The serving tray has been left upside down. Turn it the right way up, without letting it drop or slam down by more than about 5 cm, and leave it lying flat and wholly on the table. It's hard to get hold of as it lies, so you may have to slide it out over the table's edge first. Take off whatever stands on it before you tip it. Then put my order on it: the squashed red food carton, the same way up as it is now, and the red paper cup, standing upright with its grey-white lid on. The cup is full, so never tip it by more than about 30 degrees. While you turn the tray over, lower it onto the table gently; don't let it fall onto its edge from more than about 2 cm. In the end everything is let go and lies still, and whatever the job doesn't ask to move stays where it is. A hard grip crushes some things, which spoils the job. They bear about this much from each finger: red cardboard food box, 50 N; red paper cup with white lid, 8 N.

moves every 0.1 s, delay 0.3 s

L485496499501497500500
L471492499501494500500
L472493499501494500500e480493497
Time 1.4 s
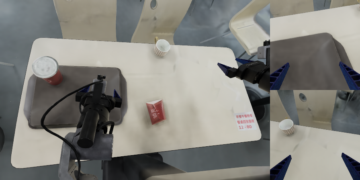C569 R629620332475560576595499532104e664590219 L496651302507560580599502490103e490605181

L473492499501495500500e477492497
L469491498501495500500
L466490499502493500500
L466491499502493501500
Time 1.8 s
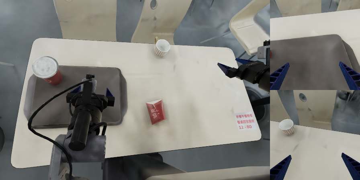C569 R629620332475560576595499532104e664590219 L486649301502559581600501497103e486604180

L465490499501493500500e485492497
L466490499501493500500e483492498
L466490499502493501500
L467491498502493500500
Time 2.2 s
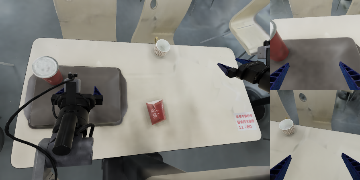C569 R629620332475560576595499532104e664590219 L473645300494558582600501506103e482601178

L468493498501494500500
L479495499500496500500
L483496499500496500500
L484496499501497500500
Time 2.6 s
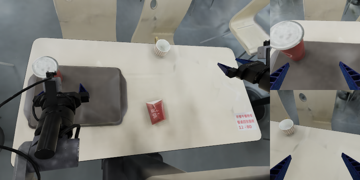C569 R629620332475560576595499532104e664590219 L460641299487556582599500516103e477599178

L484496499501497500500
L486497499
L489498499500498500500
L491498499
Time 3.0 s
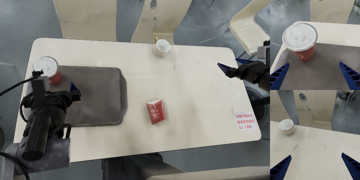C569 R629620332475560576595499532104e664590219 L453639299483555582598500521103e475598178

L493498499500498500500
L492499499
L493499500500498500500
L492498500
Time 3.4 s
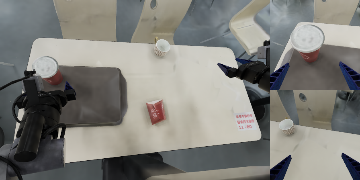C569 R629620332475560576595499532104e664590219 L450638298481555581597500523103e474598177

L495498500
L497499500
hold
hold
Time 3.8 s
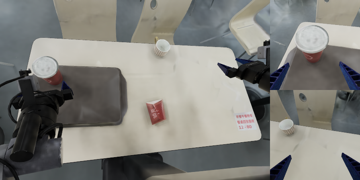C569 R629620332475560576595499532104e664590219 L447638298479555581597500525103e473598178

hold
L496508512
L493516524
L496513519
L497512518
L496514521
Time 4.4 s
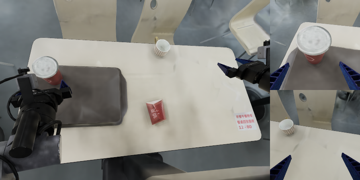C569 R629620332475560576595499532104e664590219 L445640301479555581597500526103e472599180

L496514522
L498509512
L498507510
L498507511
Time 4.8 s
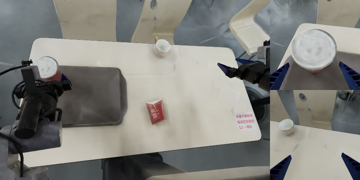C569 R629620332475560576595499532104e664590219 L443645309479555581597500526103e471602189

L498507511
L499506509
L499505508
L500504507
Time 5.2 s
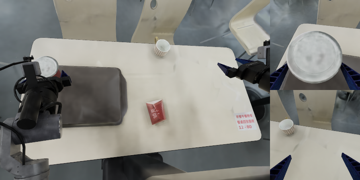C569 R629620332475560576595499532104e664590219 L442648314479555581597499526103e470604193

L500503506
L500503505
L499503505
L500503504
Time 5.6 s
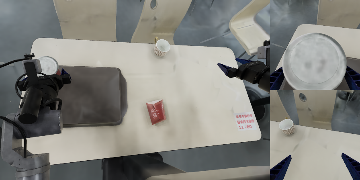C569 R629620332475560576595499532104e664590219 L441650316479555581597499526103e469605196

L501501503
hold
hold
hold
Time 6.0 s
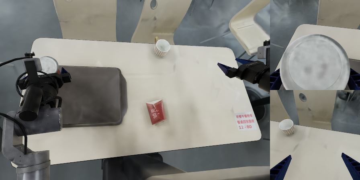C569 R629620332475560576595499532104e664590219 L440651318479555581597499526103e469605198

hold
L500501500500500500495
L500500500500500500495
L500500500500500500495
L501500500501500500495
L501500500501500500495
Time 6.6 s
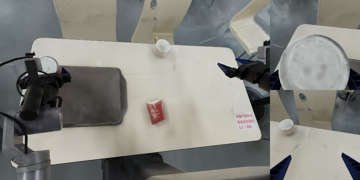C569 R629620332475560576595499532104e664590219 L441651318479555581597500526101e469605198

L500501499500500500495
L499500499500500500495
L500500500500500500495
L500500500500500500495
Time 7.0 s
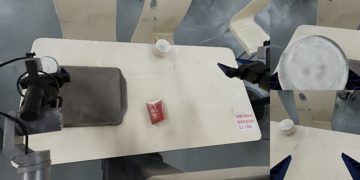C569 R629620332475560576595499532104e664590219 L441651318479554581597500525094e469605198

L500500500500500500495
L500500500500500500495
L500500500500500500495
L500500500500500500495
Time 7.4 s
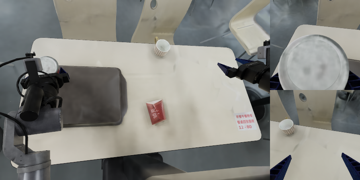C569 R629620332475560576595499532104e664590219 L441651318479554581597500525088e469605198

L500500500500500500495
L500500500500500500495
L500500500500500500495
hold
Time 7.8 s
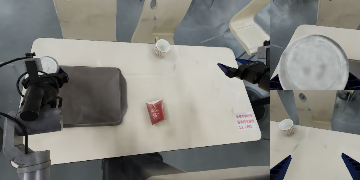C569 R629620332475560576595499532104e664590219 L441651318479554581597500525081e469605198

hold
hold
hold
hold
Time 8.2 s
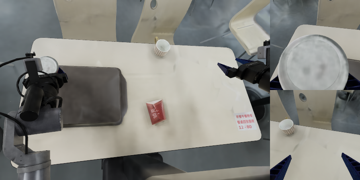C569 R629620332475560576595499532104e664590219 L441651318479554581597500525076e469605198

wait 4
L500489500
L500479500
L499468501
L499466501
L499478501
L499492501
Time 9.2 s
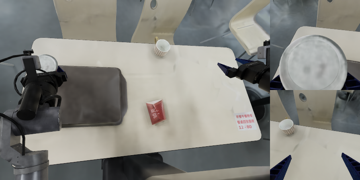C569 R629620332475560576595499532104e664590219 L441646318479555581597499525076e468604198

hold
hold
L515499501500503500500
L530499503500507500500
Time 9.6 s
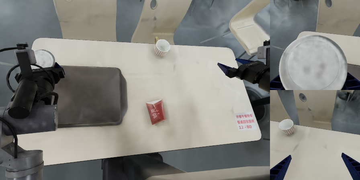C569 R629620332475560576595499532104e664590219 L441640318479554581597500525076e466603198

L534500503500508500500
L533500502500508500500
L536500503500508500500
L539500503500508500500
L526499503500506500500
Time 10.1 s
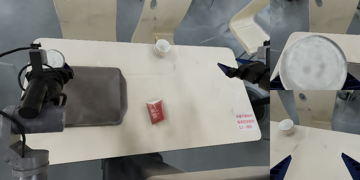C569 R629620332475560576595499532104e664590219 L451639320486554583599500517076e467603198

L526499503500506500500
L532499503500508500500
L540498504501509499500
L526498503501506500500
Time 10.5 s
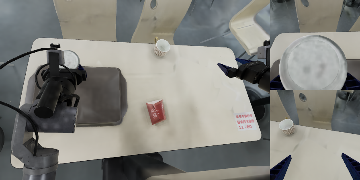C569 R629620332475560576595499532104e664590219 L463640321494555583600500507076e468604198

L526499503500506500500
L532499503500508500500
L539498504501509500500
L526499503501506500500
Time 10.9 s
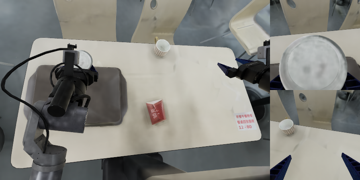C569 R629620332475560576595499532104e664590219 L475640322502555584600500497076e469605200

L526499503500506499500
L532499503500507500500
L539499503500509500500
L527498502500506500500
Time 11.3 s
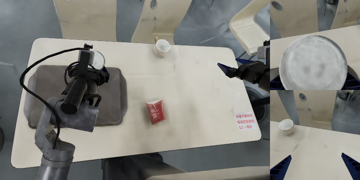C569 R629620332475560576595499532104e664590219 L487640324511555583599500487076e470606202

L525498503500506500500
L532499503501508500500
L539500503501509499500
L526500502500505499500
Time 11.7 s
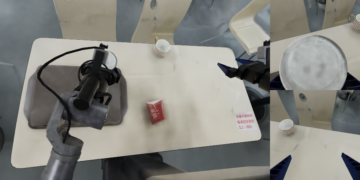C569 R629620332475560576595499532104e664590219 L499639325518555581598500478076e471608206

L526499503500506500500
L532500503500508500500
L538500503500509500500
L525500502500505500500
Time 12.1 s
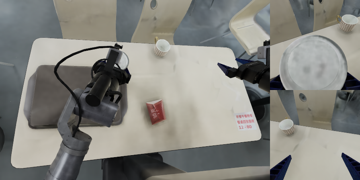C569 R629620332475560576595499532104e664590219 L511639326527554580595500468076e473609210

L525500502500505500500
L532501502500508500500
L539500503500509500500
L525500503500506500500
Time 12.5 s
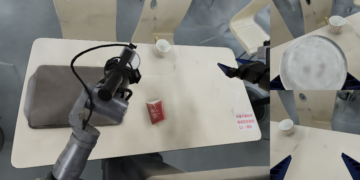C569 R629620332475560576595499532104e664590219 L523639328534554577591500459076e475610216

L525500502500506500500
L531501503500507500500
L539500503500509499500
L525500502500506500500
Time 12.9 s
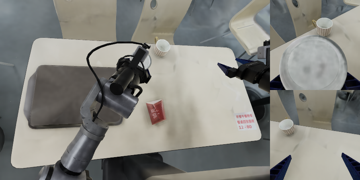C569 R629620332475560576595499532104e664590219 L535639329542555573587500450076e478611222

L519511502500504500500
L520521501500505500500
L521523500499505500500
L512513501
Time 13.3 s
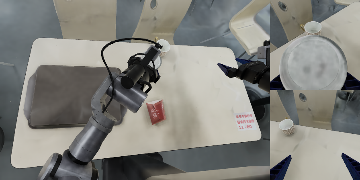C569 R629620332475560576595499532104e664590219 L546640331548554569582500442076e481611228

L505511501e496498505
L502514501e494497503
L500516500
L500512500
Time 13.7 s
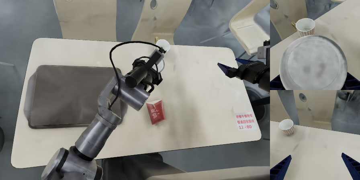C569 R629620332475560576595499532104e664590219 L553647331552555566579499438076e483611230

L500510500
L501509499
L501507499
L501506499
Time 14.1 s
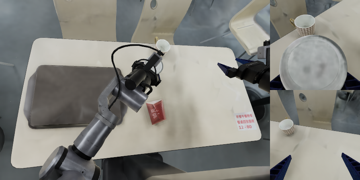C569 R629620332475560576595499532104e664590219 L553652331552555566579500438076e482610230

L501507499
L501507499e496498502
L501505500e495498503
hold
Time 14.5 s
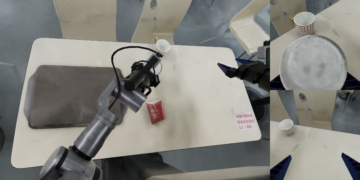C569 R629620332475560576595499532104e664590219 L552655331552555566579500438076e482610230

hold
hold
hold
L500500500501500500528
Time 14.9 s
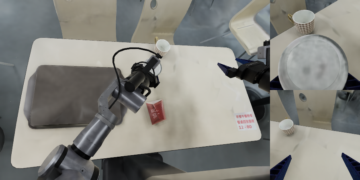C569 R629620332475560576595499532104e664590219 L553657331552555566579499438076e481610231

L500500500501500500528
L500501499500500500517
hold
hold
hold
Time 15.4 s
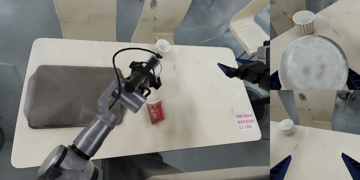C569 R629620332475560576595499532104e664590219 L553656331552554566579500438101e481610231

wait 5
L490489488
L480479476
L475476476
L477478479499499500500
L477481481
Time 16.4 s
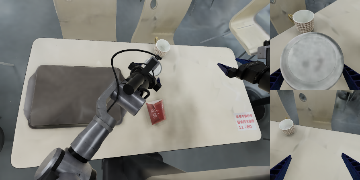C569 R629620332475560576595499532104e664590219 L550654328552555566579500438103e478610228

L472489493498495500500
L466498505496491501500
L465501509495491502500
L466502511495491502500
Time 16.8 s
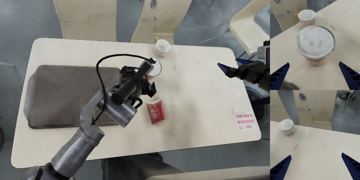C569 R629620332475560576595499532104e664590219 L541647319550556566580499440103e470607220

L465503513494491502500
L465504514494491502500
L464504514495490503500
L465505513494490503500
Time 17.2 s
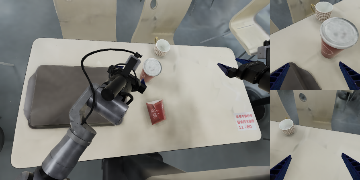C569 R629620332475560576595499532104e664590219 L527648321541562567587496450103e467606219

L465505514494491502500
L465504515495491502500
L464505514495490502500
L465504513495490502500
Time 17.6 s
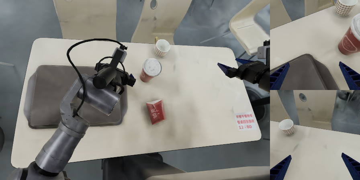C569 R629620332475560576595499532104e664590219 L513651326530569566593495463103e465604222

L465504513494491503500
L465504514494491502500
L465504514495490502500e502497515
L464505513494490502500e503497515
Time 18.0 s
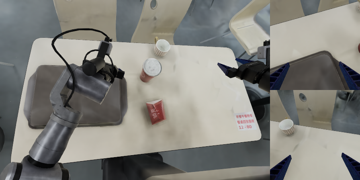C569 R629620332475560576595499532104e664590219 L499653330519575563597496476103e464603227

L467505513494490502500
L469503513495491502500
L479502508497494501500
L482501507497495501500
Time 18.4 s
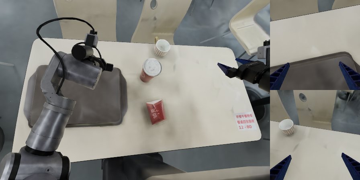C569 R629620332475560576595499532104e664590219 L485656335509581558599497489103e464601233

L484502506497495501500
L484500507498496501500
L486501505498497500500
L488500504498497500500
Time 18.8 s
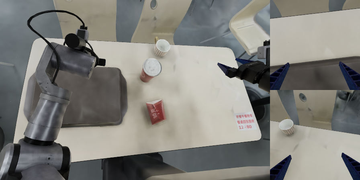C569 R629620332475560576595499532104e664590219 L476657338502584554600498498103e464599238

L491500504499497501500
L493499504
L494500503499498500500
L494499503
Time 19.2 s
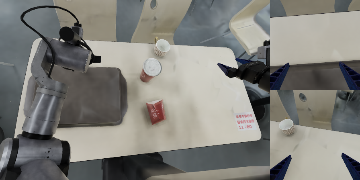C569 R629620332475560576595499532104e664590219 L471658339500586552600499502103e464598241

L493499503499498500500
L494499502
L497499502
L498498501
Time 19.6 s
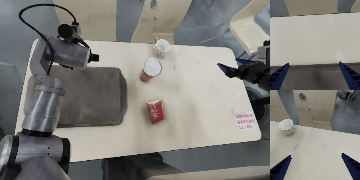C569 R629620332475560576595499532104e664590219 L469659340498586550600500504103e464597242

L499498501
L499498501
L500498501
hold
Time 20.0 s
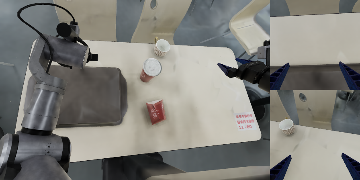C569 R629620332475560576595499532104e664590219 L468659340498587550600500505103e464597243

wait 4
L499514500
L499528500
L500537496
L500537495
L500524488
L500512480
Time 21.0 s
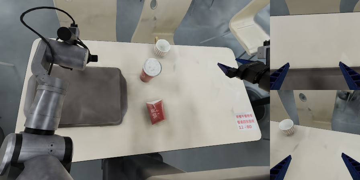C569 R629620332475560576595499532104e664590219 L467664341498586551600500505103e465598242

L501504472
L501502466
L501502462
L501503461
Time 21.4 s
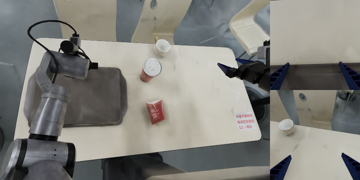C569 R629620332475560576595499532104e664590219 L467672336498586550600500505103e466600238

L500503473
L501503473
L501501468500501500500
L500502473
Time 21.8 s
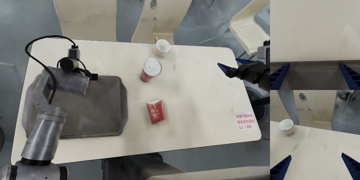C569 R629620332475560576595499532104e664590219 L468672322498586551600500505103e463602225

L500502473
L501501468
L501503474
L501503475
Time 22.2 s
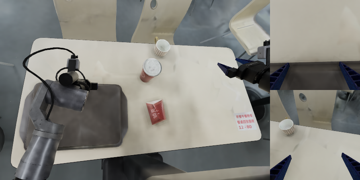C569 R629620332475560576595499532104e664590219 L469672312498586551600500504103e462602215

L501501474499501500500
L500502473
L500501484
L500501487e504500487
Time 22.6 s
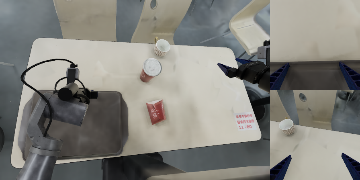C569 R629620332475560576595499532104e664590219 L470672302498586551600500504103e461601205

L500501487e504500486
L500502486
L500503488
L500502490
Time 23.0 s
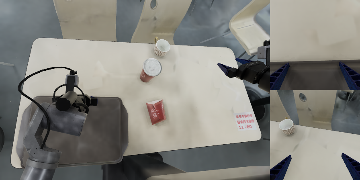C569 R629620332475560576595499532104e664590219 L470672296499586550600500503103e461600199

L500502490
L501502491
L501502491
L501502492
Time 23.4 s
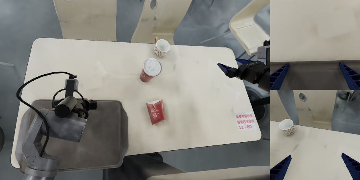C569 R629620332475560576595499532104e664590219 L470672292499586550600500504103e462599195

L500502494
L500502496
L500502497
L501502498
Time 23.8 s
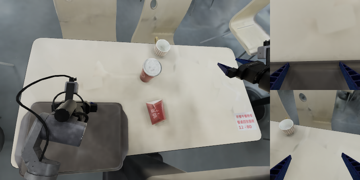C569 R629620332475560576595499532104e664590219 L470672289499587550600500503103e462599193

L501502498
L500502498
L500502498
L500501498
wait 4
L500484504500500500463
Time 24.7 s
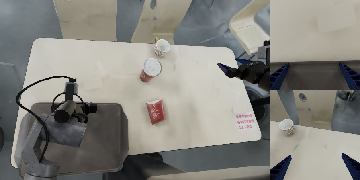C569 R629620332475560576595499532104e664590219 L470672289499587550600500504103e462598192

L500467508501500500463
L500463501505495497475
L500471486507490494493
L500483472506487493500
L500487471507486493500
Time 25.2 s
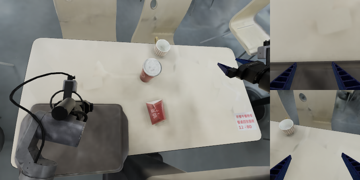C569 R629620332475560576595499532104e664590219 L470665289499587550600498505070e461597191

L499489470507486492500
L498490469507486492500
L498490469506486492500
L499490468506486492500
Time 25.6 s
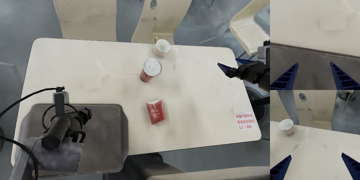C569 R629620332475560576595499532104e664590219 L471659278498582557596487523067e469592175

L498490469507486493500
L498491468506485493500
L498491468506486492500
L499491468506486492500
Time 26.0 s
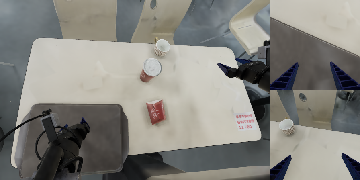C569 R629620332475560576595499532104e664590219 L471656265495577564587473540067e482582159

L498494466506487492500
L500496467506487491500e501457488
L499499465505488490500
L500498466506489489500
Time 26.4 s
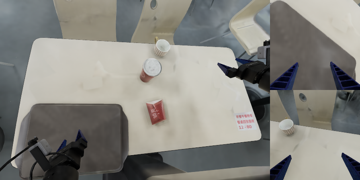C569 R629620332475560576595499532104e664590219 L471652252489571570574459554067e492567150

L499501465506490489500
L501502466506491488500
L502505466506492488500
L501506467507493487500
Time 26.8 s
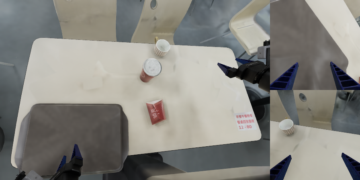C569 R629620332475560576595499532104e664590219 L471650239487565575556443560067e486551147

L501508470507494487500
L501509471507495487500
L501511474508495486500
L501515476508496487500
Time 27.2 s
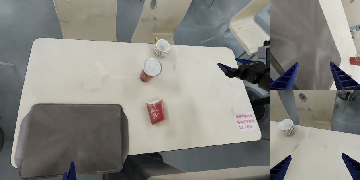C569 R629620332475560576595499532104e664590219 L472652225488559580536428559067e472546152

L501517482507497488500
L501518488506497490500
L500515493505498492500
L500508497503500496500
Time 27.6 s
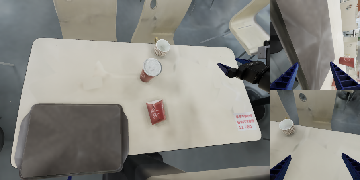C569 R629620332475560576595499532104e664590219 L472657215493551585516416552067e467554155

L500507499503500497500
L501507500503499496500
L501508500503500497500
L500506501503500497500
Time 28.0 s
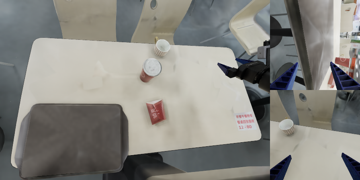C569 R629620332475560576595499532104e664590219 L472662211495547588506412547067e468563156

L501506501502500497500
L501505501502500498500
L501505501503500498500
L501504502502500498500
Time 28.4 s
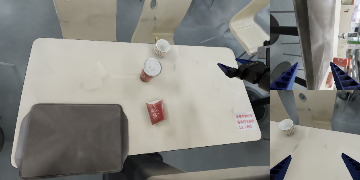C569 R629620332475560576595499532104e664590219 L472665210496545589501411545067e469569158

L501502502
L501500502
L501499502
L501499503
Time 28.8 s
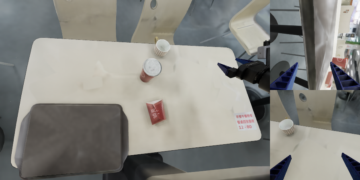C569 R629620332475560576595499532104e664590219 L473667210497543590499410543067e470573159

L501498503
L501498503
L500499502
hold
hold
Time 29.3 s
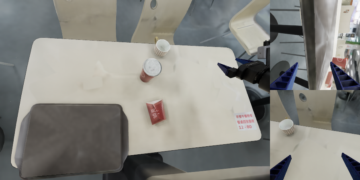C569 R629620332475560576595499532104e664590219 L473667210497543590499410543067e470573159

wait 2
L500505511
L500509519
L500509522
L500507517
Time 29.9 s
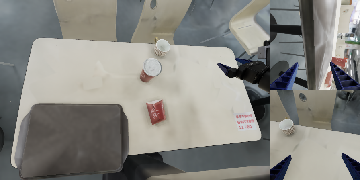C569 R629620332475560576595499532104e664590219 L473667211497543590499410543067e470573159

L500506514
L500505512
L500504510
L500503508
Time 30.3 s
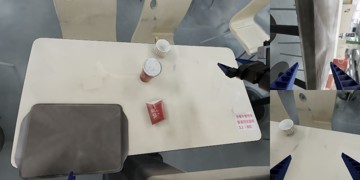C569 R629620332475560576595499532104e664590219 L473671218497543590499410543067e469576161

L500503507
L500503507
L500503507
L500502507
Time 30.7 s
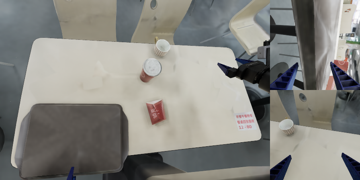C569 R629620332475560576595499532104e664590219 L473672221497543590499410543067e469577162

L500501505
L500500502
L499501501
hold
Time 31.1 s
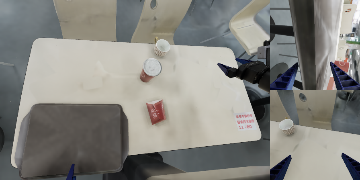C569 R629620332475560576595499532104e664590219 L473673223497543590499410543067e469578162

L499500501500499500460
L500500500500499500460
L500500500500500500460
L500500500500500500463
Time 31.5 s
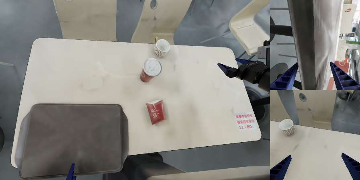C569 R629620332475560576595499532104e664590219 L473673224497542590499409542060e469578163

L500500500500500500463
L500500500500500500463
hold
hold
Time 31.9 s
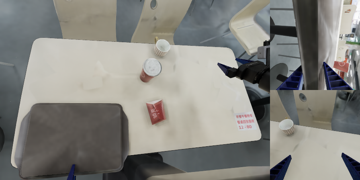C569 R629620332475560576595499532104e664590219 L473673224497542591499409542038e469578162

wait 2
L500481501
L500462502
L499466515501501499465
L498479528500501499468
L498484534501501500469
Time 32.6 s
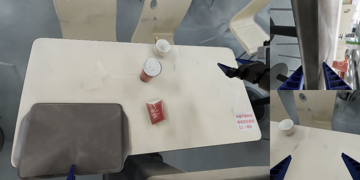C569 R629620332475560576595499532104e664590219 L472669224497543590499409543035e468574161

L499485533501501500470
L498487535500502500471
L498488536500502500472
L499492522501501500473
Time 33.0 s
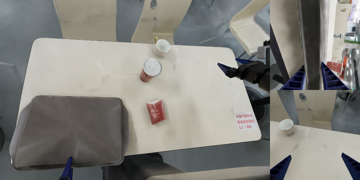C569 R629620332475560576595499532104e664590219 L471660234498542591499409542030e462565161

L500493521
L499491529
L499488536500501500490
L500492522
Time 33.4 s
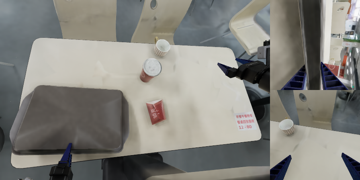C569 R629620332475560576595499532104e664590219 L470656246500542591500409542027e459564162

L500492522
L500491529500501499490
L500488536
L500492522
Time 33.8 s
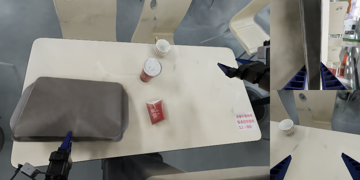C569 R629620332475560576595499532104e664590219 L469653256500542591501409542025e458564164

L501492522500501500490
L501491529
L501487536
L501486535499501500490
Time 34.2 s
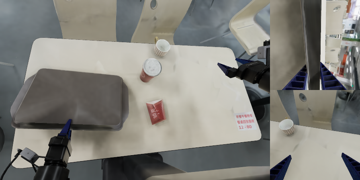C569 R629620332475560576595499532104e664590219 L468649267502542591501409542024e457566165

L501484535497501500490
L500487525
L500486525498500500490
L501486529495500500490
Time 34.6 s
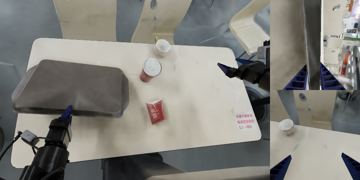C569 R629620332475560576595499532104e664590219 L468646280503545589502411545022e460573166

L501488522
L501486522497499501490
L502484527493499501490
L502483528494500500490
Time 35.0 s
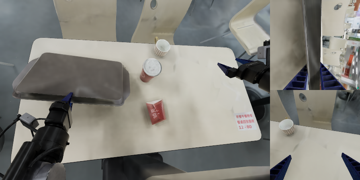C569 R629620332475560576595499532104e664590219 L468641291503550587501413550022e471586167

L503478530492500500490
L504473534488499501490
L506467534485499502490
L506464531484500502490
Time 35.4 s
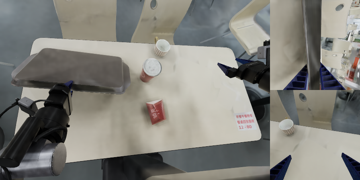C569 R629620332475560576595499532104e664590219 L468635301502558581500419558021e471596179

L505465526483500501490
L505467523483499501490
L505470520484499501490
L505471518484499501490
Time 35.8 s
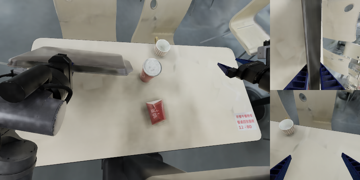C569 R629620332475560576595499532104e664590219 L469623312500576565499435576021e457598208

L504476514484499501490e488452554
L503478512484500501490e491450545
L499484508484502502490
L501486507484504501490
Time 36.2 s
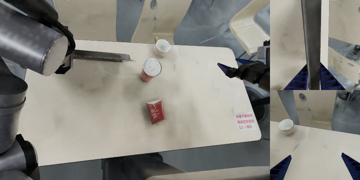C569 R629620332475560576595499532104e664590219 L471613319500590543497457590021e450585238

L500489505485506501490e501453527
L498490504486507502490
L498492503486507502490
L499493502485507502490
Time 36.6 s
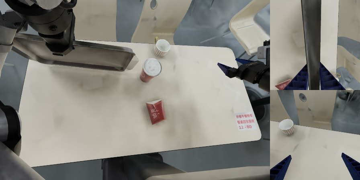C569 R629620332475560576595499532104e664590219 L472607321501598521502479598021e448566253

L497495502492516502490
L497497501498526501490
L500499500500536500490e500487501
L501499501500543500490e501485502
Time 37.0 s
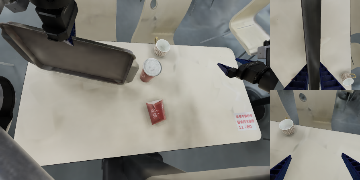C569 R629620332475560576595499532104e664590219 L472604322500600501517499599021e452552262

L498499501500546501490
L499499500500548500490
L501499501500549500490
L501499501500548500490
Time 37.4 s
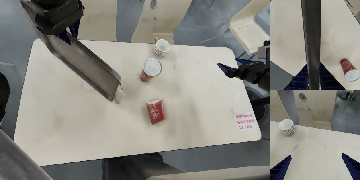C569 R629620332475560576595499532104e664590219 L471604322500600500568500574021e453547264

L501500500500549500490e500489500
L500500500500549500490e499487499
L498499501501549501490
L500499500500549500490
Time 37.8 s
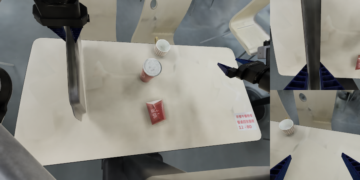C569 R629620332475560576595499532104e664590219 L472604322501600500600499508021e454546265

L500499500500547500490
L500499501501545500490
L500499501501540500490e497490496
L500500500500535500490e497489496
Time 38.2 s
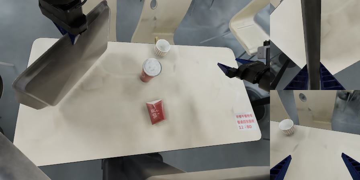C569 R629620332475560576595499532104e664590219 L471604322500600499579499439021e453543264

L499499500500528501490
L500499500500523500490
L501499500501512500490
hold
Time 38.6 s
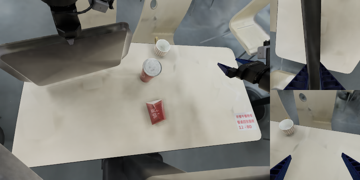C569 R629620332475560576595499532104e664590219 L471604322500600499533499406021e452540263

hold
hold
hold
L500502499507503501490
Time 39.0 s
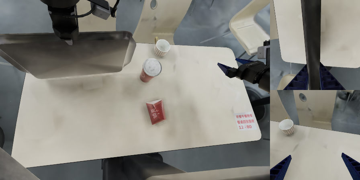C569 R629620332475560576595499532104e664590219 L471604321500600500519500402021e451540262

L501505498514505501490
L501508494517507502490
L503510492518507502490
L503513489517505502490
L504515488517504502490
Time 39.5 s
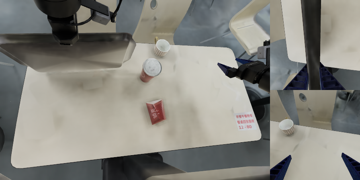C569 R629620332475560576595499532104e664590219 L471605322499599514515514402021e446539255

L504520484517503501490
L504524480517503501490
L503527475515502501490
L505527473513502501490
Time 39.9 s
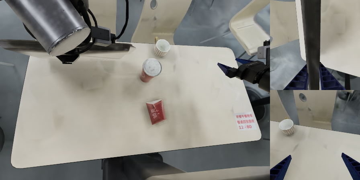C569 R629620332475560576595499532104e664590219 L471609319496591541509541409021e438535241

L504528473511501501490
L504527473510501500490
L503528471509501500490
L503530470509501500490
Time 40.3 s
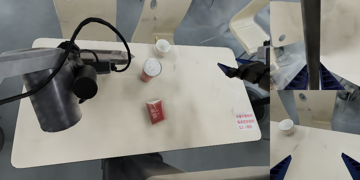C569 R629620332475560576595499532104e664590219 L472618312494578562507562422021e435534230

L502521479504500500490
L500522480502499500490
L501523481506500500490
L500528475503500500490
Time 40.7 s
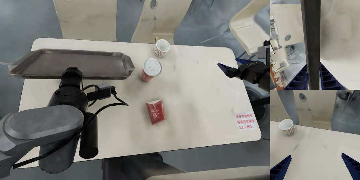C569 R629620332475560576595499532104e664590219 L473628303494568573505573432021e433542227

L498529476502499501490
L499532475
L499531476500499500490
L499531479e503526485
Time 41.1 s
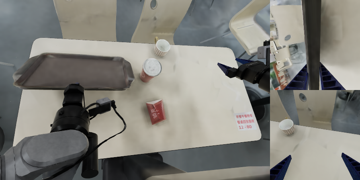C569 R629620332475560576595499532104e664590219 L474636296495562578504578438021e433551224

L500534478e504527484
L499531481
L500530485
L500530487
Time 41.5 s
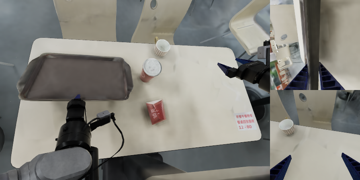C569 R629620332475560576595499532104e664590219 L475648288494561579504579439020e434562220

L500527488
L500517492
L501514494
L501514495
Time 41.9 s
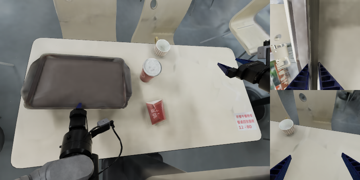C569 R629620332475560576595499532104e664590219 L475659283494561579505579439018e437570217

L501514495
L501511495
L501509496
L501509496
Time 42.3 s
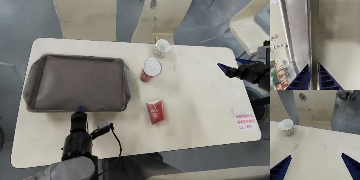C569 R629620332475560576595499532104e664590219 L475664282493561579505579439016e438574216

L501508496
L501508496
L501508496
L501506497
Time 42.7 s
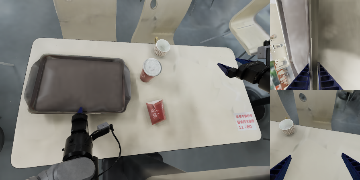C569 R629620332475560576595499532104e664590219 L475667281493561579505579439016e439576216

L501503497
L502502498
L502501498
L501501498
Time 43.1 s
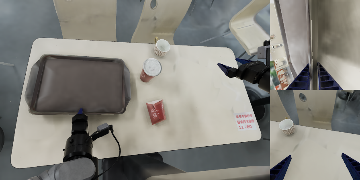C569 R629620332475560576595499532104e664590219 L475669280493561579505579439015e440578215

L501501498
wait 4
L500500500500500500514
L500500500500500500512
L500500500500500500510
hold
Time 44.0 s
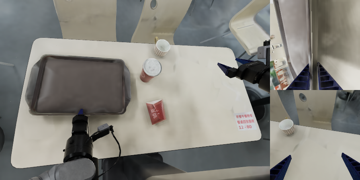C569 R629620332475560576595499532104e664590219 L475670280494562578505579438015e440578215

hold
hold
hold
L500500497
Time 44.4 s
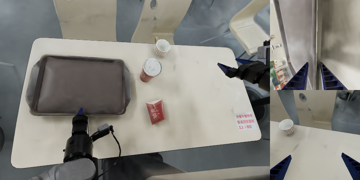C569 R629620332475560576595499532104e664590219 L475670280494562578505579438026e440578215

L500500495
L501500492
L501500490
L501500487
L500500485
L500492482499498498500
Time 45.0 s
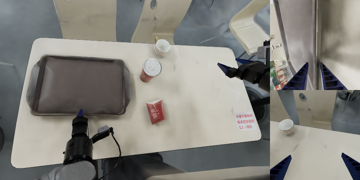C569 R629620332475560576595499532104e664590219 L475670278494562578505579439026e440578214

L500485479497497496500
L500478487495494493500
L500476494494492491500
L502472500495492490500
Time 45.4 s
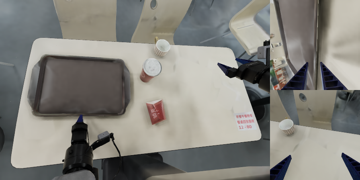C569 R629620332475560576595499532104e664590219 L476667271494562578507578438026e439576212

L501473500494492490500
L502483501497495494500
L502493503
hold
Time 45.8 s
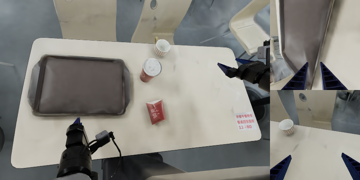C569 R629620332475560576595499532104e664590219 L476658268494570571524571433026e435566212

hold
hold
L513498508500498494540
L525496516499496489540
L525494517500498489540
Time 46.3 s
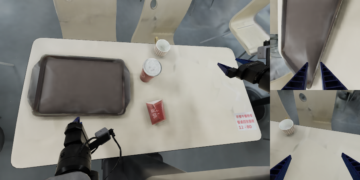C569 R629620332475560576595499532104e664590219 L476655268494571571529569433026e434563213

L526493517500498489540
L528494518499496488534
L529493520500496488518
L528493519500497489506
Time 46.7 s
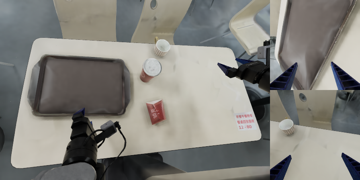C569 R629620332475560576595499532104e664590219 L484654273500572570540564434077e435565215

L531493519500496488500
L529493518501497488500
L528494518500497488500
L528495519499496488500
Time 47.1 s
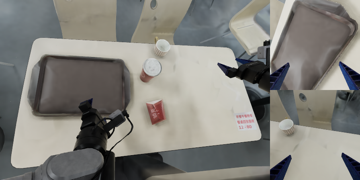C569 R629620332475560576595499532104e664590219 L495652281508572569554555437103e436569219

L527493520500496489500e509517504
L527494519500496489500e509518503
L528495519500496488500
L526495518500497489500
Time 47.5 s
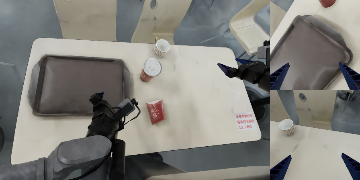C569 R629620332475560576595499532104e664590219 L507650288517570570566544440103e439575223

L526494518500496489500
L528494520500495487500
L526495518500496488500
L525495518500497489500
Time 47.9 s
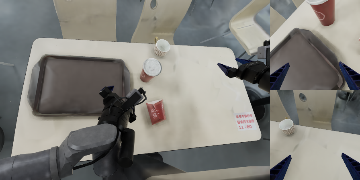C569 R629620332475560576595499532104e664590219 L518648295524566571576532444103e443582226

L527495519499496489500
L524495518500496490500
L514497511500498494500e510511500
L511498509500499495500
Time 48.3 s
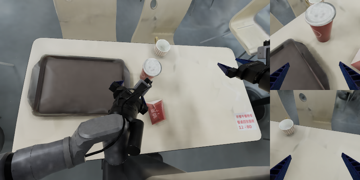C569 R629620332475560576595499532104e664590219 L530645303532561572584518448103e448588229

L512498509500498494500
L511499508499498495500
L509498507500498496500
L508498507500499497500
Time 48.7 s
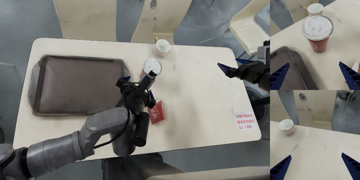C569 R629620332475560576595499532104e664590219 L537644308536558573587509451103e453593231

L506499505500499497500
L505499505
L505500504500499498500
L505500504
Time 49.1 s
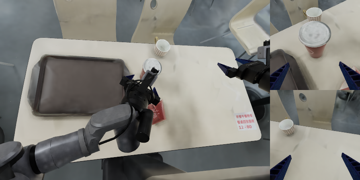C569 R629620332475560576595499532104e664590219 L540643310537556574588503453103e456595232

L505499504500499498500
L503499503
hold
hold
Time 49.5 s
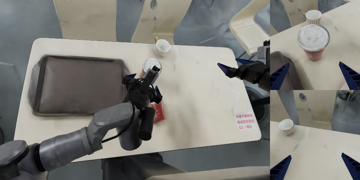C569 R629620332475560576595499532104e664590219 L543643312538555574589501454103e457596232

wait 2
L505508512
L511516523
L508513518
L508514516
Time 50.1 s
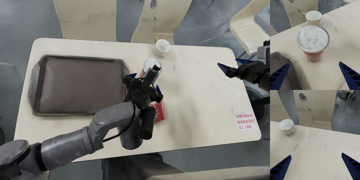C569 R629620332475560576595499532104e664590219 L544643313538554575589500454103e459597233

L511516518
L509516519
L504510511
L504508508
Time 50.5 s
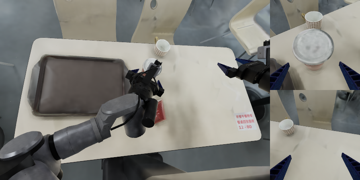C569 R629620332475560576595499532104e664590219 L547649321538554575589500455103e464599238

L506508508
L506508509
L504507507
L503506505
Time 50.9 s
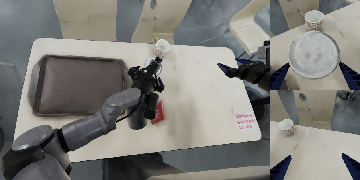C569 R629620332475560576595499532104e664590219 L550652326538554575589500455103e468600241

L503505504
L503505504
L503505504
L502505503
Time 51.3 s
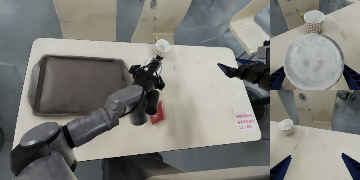C569 R629620332475560576595499532104e664590219 L551655330538554575589500455103e471601243

L502504502
L502502501
hold
hold
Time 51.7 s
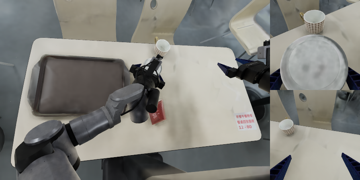C569 R629620332475560576595499532104e664590219 L552656331538554575589500455103e472601244

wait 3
L500500500500500500495
L500500500500500500495
L500500500500500500495
L500500500500500500495
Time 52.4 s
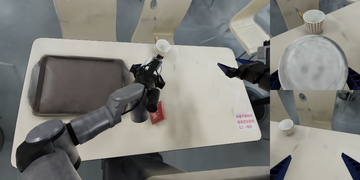C569 R629620332475560576595499532104e664590219 L552656332538554575589500455102e473601244

L500500500500500500495
L500500500500500500495
L500500500500500500495
L500500500500500500495
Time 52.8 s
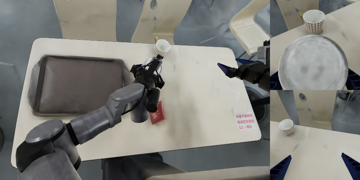C569 R629620332475560576595499532104e664590219 L552656332538554575589500455096e473601244

L500500500500500500495
L500500500500500500495
L500500500500500500495
L500500500500500500495
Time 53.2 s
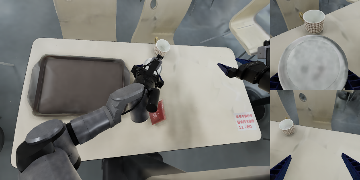C569 R629620332475560576595499532104e664590219 L552656332538554575589500455089e473601244

L500500500500500500495
L500500500500500500495
L500500500500500500495
L500500500500500500495
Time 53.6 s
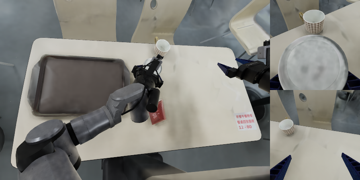C569 R629620332475560576595499532104e664590219 L552656332538554575589500455083e473601244

hold
hold
hold
hold
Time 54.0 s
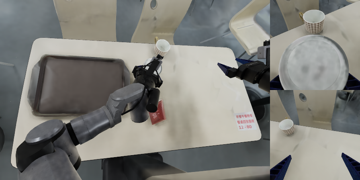C569 R629620332475560576595499532104e664590219 L552656332538554575589500455077e473601244

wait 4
L500490500
L500479500
L500469501
L500465501
L500477501
L501490502
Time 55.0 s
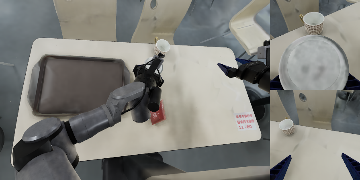C569 R629620332475560576595499532104e664590219 L552652331538555574589500455077e471600246

hold
hold
hold
hold
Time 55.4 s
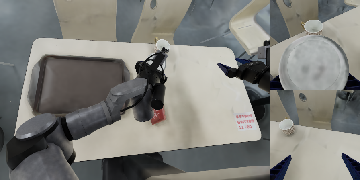C569 R629620332475560576595499532104e664590219 L553645331538554575589500454077e469598247

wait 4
L485500500500497500500
L469500500500494500500
L468501499500494500500
L471500498500494499500
L468499499500493499500
L464500499499492500500
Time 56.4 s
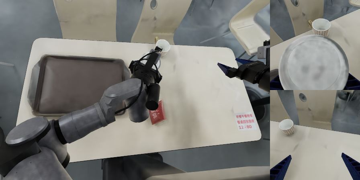C569 R629620332475560576595499532104e664590219 L544645332534554577591501459077e466597245

L478500499500495500500
L479499499500495500500e493501486
L471499498500494499500
L463500499500492500500
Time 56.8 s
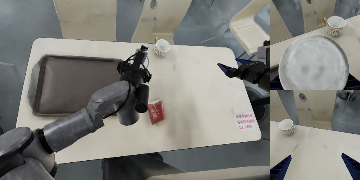C569 R629620332475560576595499532104e664590219 L532644331526554580595500468077e460595239

L478501499500495500500
L479500499500496499500
L470499499500494499500
L462500499500492500500
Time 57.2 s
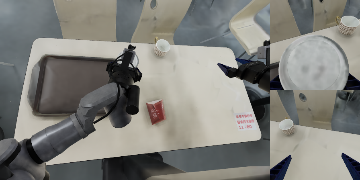C569 R629620332475560576595499532104e664590219 L520644331519554582597500477077e456595233

L479500499500496500500
L479500499500496500500
L471499499500494500500e495498486
L463500499500492500500e493497483
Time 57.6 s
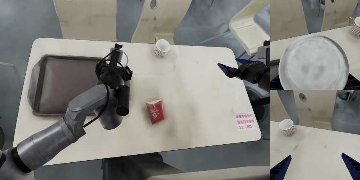C569 R629620332475560576595499532104e664590219 L508644330513554583599500485077e452592229

L478500499500495499500
L478500499500495500500
L470500499500494500500
L463500499500492500500
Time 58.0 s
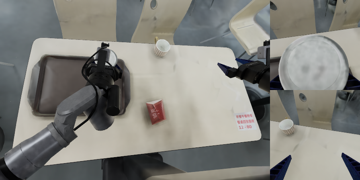C569 R629620332475560576595499532104e664590219 L497644330506554584600500493077e449591224

L477501500499495500500
L477501499499495500500
L469500500500494500500e496497489
L462501499500492500500e496497487
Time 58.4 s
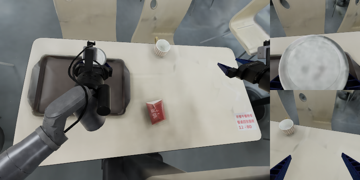C569 R629620332475560576595499532104e664590219 L486643329499554584600500502077e447588221

L476502499500495500500
L478506499500496500500
L473509499500494500500
L469510499499493500500
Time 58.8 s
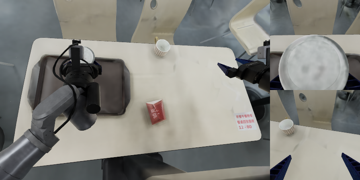C569 R629620332475560576595499532104e664590219 L474643329491554584599500510077e445587218

L481506499500496500500
L491511499
L497516499
L499517498
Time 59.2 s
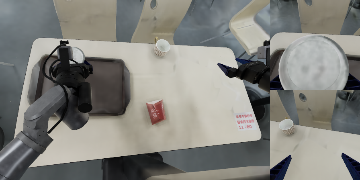C569 R629620332475560576595499532104e664590219 L464646328485554583598500517077e445586216

L499514498
L500512498
L500511498
L501510498
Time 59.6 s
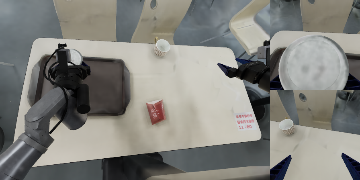C569 R629620332475560576595499532104e664590219 L462650329484554583598500518077e447588215

L500509498
L501509498
L500508498
L501506498
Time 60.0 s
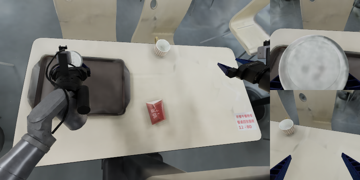C569 R629620332475560576595499532104e664590219 L462653329484554583598500518077e448590215

L501504499e504504498
L502503499
L500502499
hold
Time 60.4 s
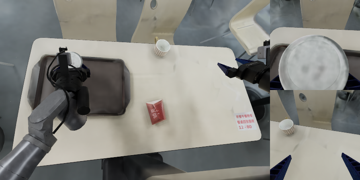C569 R629620332475560576595499532104e664590219 L462655328484554583598501518077e449591215

L500501499
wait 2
L501501499500499499527
L501501499500499500527
L500500500500500500517
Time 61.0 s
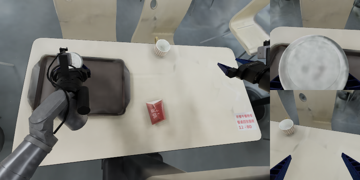C569 R629620332475560576595499532104e664590219 L462656328485554583598500518077e449592214

hold
hold
hold
hold
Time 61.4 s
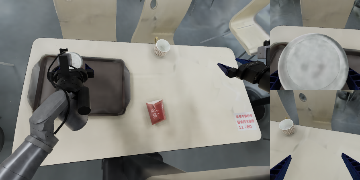C569 R629620332475560576595499532104e664590219 L462656328484554582598500519103e450592214

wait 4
L503489484
L505479468
L508478464499500500500
L510481468498500500500
L511482470498500499500
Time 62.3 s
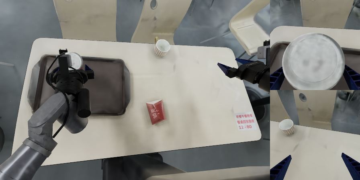C569 R629620332475560576595499532104e664590219 L463653324484554583598500519103e448590211

L521490475494500498500
L530498480490500498500
L536500485489501498500
L523500492494501498500e507511508
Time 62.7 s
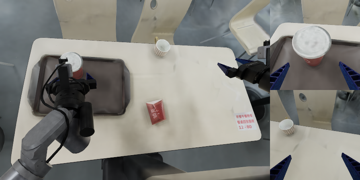C569 R629620332475560576595499532104e664590219 L467646311484557580598500520103e446585203

L523500493494500498500e510514510
L528504488489499498500
L538502489488501497500
L523501494494501498500
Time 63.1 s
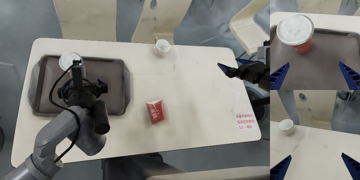C569 R629620332475560576595499532104e664590219 L478646306485567572598500520103e447588207

L523501493494500499500
L529504487490499499500
L538502488490501497500
L522501493494501498500
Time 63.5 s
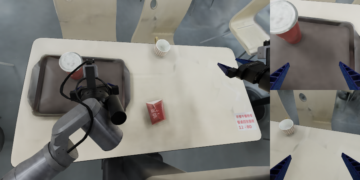C569 R629620332475560576595499532104e664590219 L489647302487577563598500521103e451594215

L522502493494500499500
L528504488491500499500
L537504487491501498500
L521503493495500499500
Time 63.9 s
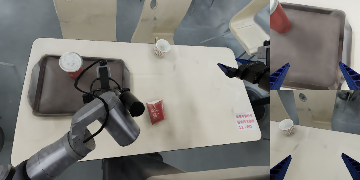C569 R629620332475560576595499532104e664590219 L500648298489584553598499521103e459600223

L522503492495500499500
L527504488492499499500
L536504487492500499500
L520503494496501500500
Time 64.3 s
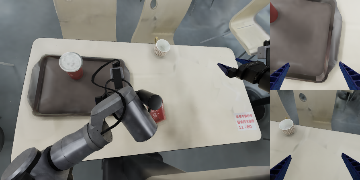C569 R629620332475560576595499532104e664590219 L511649295491589545598499521103e467603231

L516502495497502502500
L527504488494500500500
L533503489494501500500
L519502494497501500500
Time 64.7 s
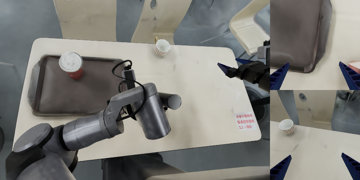C569 R629620332475560576595499532104e664590219 L522650291493593536598499522103e470600244

L519503493497501500500
L527504488495500500500e521492520
L534504487495500500500e528492522
L519502495
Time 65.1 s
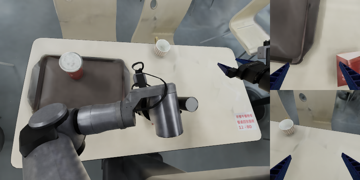C569 R629620332475560576595499532104e664590219 L533651287494595530598499522103e476596254

L520503492497501500500
L527504489495500500500e524495512
L531504487495500499500e526491515
L519503495
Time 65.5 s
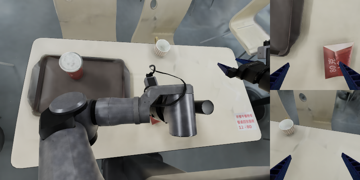C569 R629620332475560576595499532104e664590219 L544652283495597525598499522103e484594261

L515503494497500500500
L515503494497500500500
L515502495497500500500e513487513
L512501496e509482516
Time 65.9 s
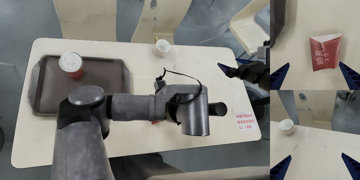C569 R629620332475560576595499532104e664590219 L554654280496598519598499522103e493592265

L507501500
L506502497499500500500
L506502497e505488509
L506501498e505484512
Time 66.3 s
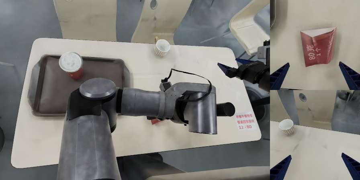C569 R629620332475560576595499532104e664590219 L560654278497599516598500522103e497589269

L503501501500500501500
L504502499
L504501498e505487508
L502501499e503486509
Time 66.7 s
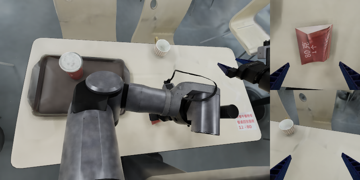C569 R629620332475560576595499532104e664590219 L563654277497599515598499522103e500585272

L498501503
L498501501
L498501501
L498501501
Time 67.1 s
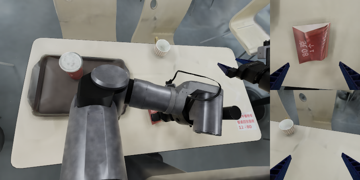C569 R629620332475560576595499532104e664590219 L564654276497599515598499522103e501582274

hold
hold
hold
L500512502
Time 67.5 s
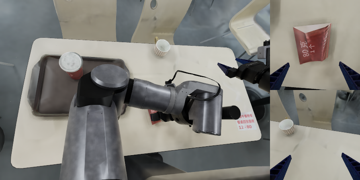C569 R629620332475560576595499532104e664590219 L564655276497599515598500522103e501582274

L499524504
L498528503
L499525502e501503498
L499520501e502502499
L499511501
L501509501
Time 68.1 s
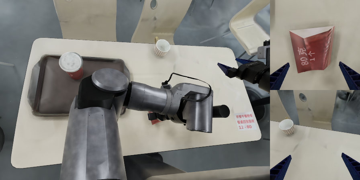C569 R629620332475560576595499532104e664590219 L564663278497599515597499522103e501584273

L501510501
L499511500
L500509500
L501507500
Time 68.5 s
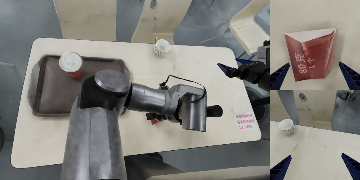C569 R629620332475560576595499532104e664590219 L563668279497599515597500522103e501585272

L501506500
L501507499
L500507499
L500505499
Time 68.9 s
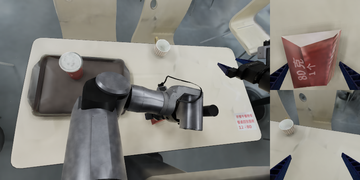C569 R629620332475560576595499532104e664590219 L563672279497599515597500523103e502586271

L501502499
hold
hold
hold
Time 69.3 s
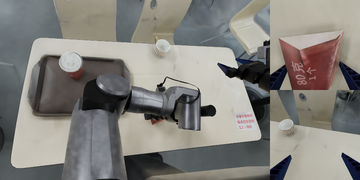C569 R629620332475560576595499532104e664590219 L563674280497599515597500523103e502586271

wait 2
L500500500499500500494
L500500500499500500494
L500500501500499500488
L500500500500500500488
L500500500500500500488
L500500500499500500488
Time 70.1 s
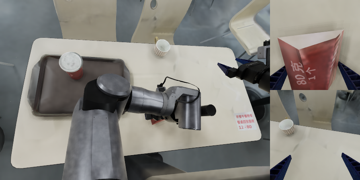C569 R629620332475560576595499532104e664590219 L563674279497599514597500522096e502587271

L500500500499500500488
L500500500500500500488
L500500500500500500494
L500500500500500500494
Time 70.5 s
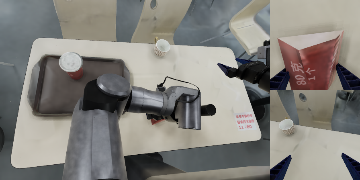C569 R629620332475560576595499532104e664590219 L563674279497599514597500522085e502587271

L500500500500500500494
L500500500500500500504
hold
hold
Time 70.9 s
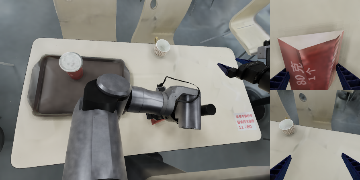C569 R629620332475560576595499532104e664590219 L563674279497599514597500523085e502586271

L500489500
L500479500
L501470502
L501467501
L501479502
L501493502
hold
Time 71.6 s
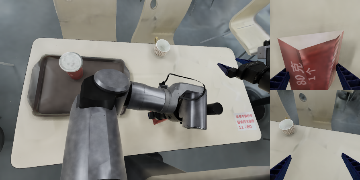C569 R629620332475560576595499532104e664590219 L563666279496599513597501523085e501584273

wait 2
L485499505
L471499510
L469499510
L472499508
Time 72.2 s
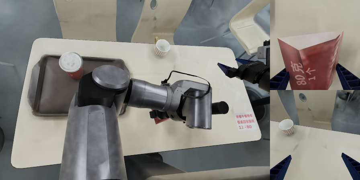C569 R629620332475560576595499532104e664590219 L562662279497599514597500522085e499582274

L469499509
L466499510
L478499506
L478499506
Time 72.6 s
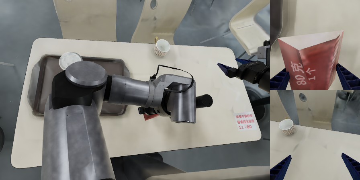C569 R629620332475560576595499532104e664590219 L549662283496599514597500522085e488580273

L473499508
L465499512
L478499507e479499491
L477499507e479499489
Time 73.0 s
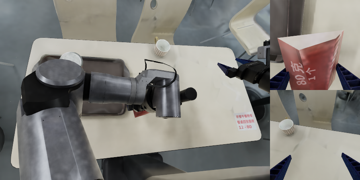C569 R629620332475560576595499532104e664590219 L538662286497599514597500522085e477577272

L472499508
L465499511
L478499507
L478499507
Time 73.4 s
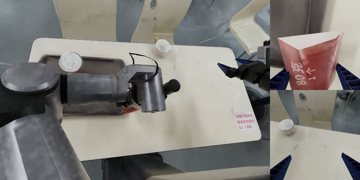C569 R629620332475560576595499532104e664590219 L526661290497599513598500522085e467575268

L472499509
L464500511
L477500508
L477503508e488499488
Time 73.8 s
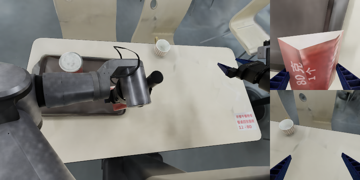C569 R629620332475560576595499532104e664590219 L515661293497599513598500522085e459571264

L473506509e486500486
L468508510
L480505507
L490510504
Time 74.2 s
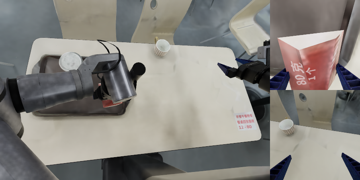C569 R629620332475560576595499532104e664590219 L504662296497599513598500521085e453568259

L497514502
L498516500
L498513500
L498511500
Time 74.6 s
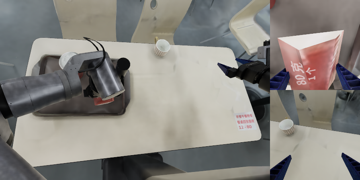C569 R629620332475560576595499532104e664590219 L496665298497599514597500523085e450568256

L499508500
L499507499
L499507500
L499508500
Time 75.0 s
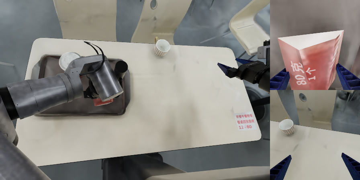C569 R629620332475560576595499532104e664590219 L496670298497599514597500523085e451570256

L499508500
L499505499
L500502499
hold
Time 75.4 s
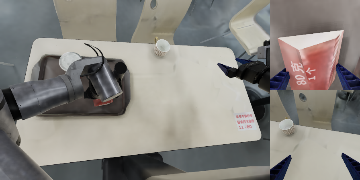C569 R629620332475560576595499532104e664590219 L496672298497599514597500523085e452571256

hold
hold
L500501500500500500520
L500500500500500500520
L500500500500500500514
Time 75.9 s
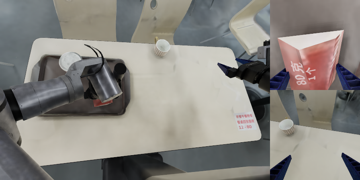C569 R629620332475560576595499532104e664590219 L495673298497599514597500523085e452572256

hold
hold
hold
hold
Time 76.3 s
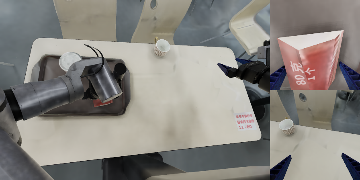C569 R629620332475560576595499532104e664590219 L496673298497599514597500523103e452572256

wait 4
L500485498
L501469495
L502456499
L503452500
L502452506
L502453510
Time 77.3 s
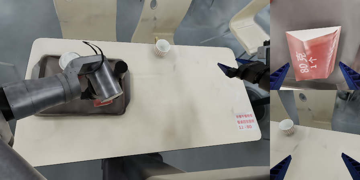C569 R629620332475560576595499532104e664590219 L495665296496599513597501523103e450568255

L501472509e497492500
L501490505e499501498
hold
hold
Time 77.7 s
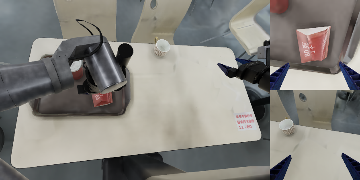C569 R629620332475560576595499532104e664590219 L496648298497599513597500523103e447559255

hold
hold
hold
hold
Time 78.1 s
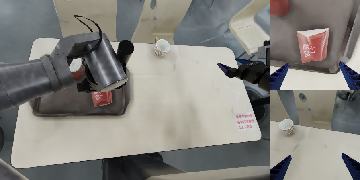C569 R629620332475560576595499532104e664590219 L496647298497599513597500523103e447559255

hold
hold
hold
hold
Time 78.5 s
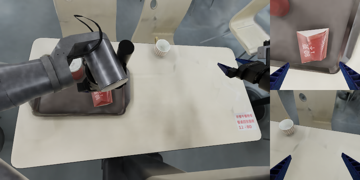C569 R629620332475560576595499532104e664590219 L496646298497599514597500523103e447559255

hold
hold
hold
hold
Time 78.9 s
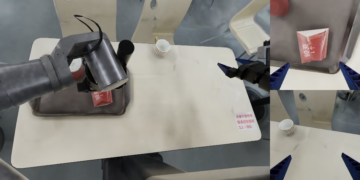C569 R629620332475560576595499532104e664590219 L496646298497599514597500523103e447559255

done
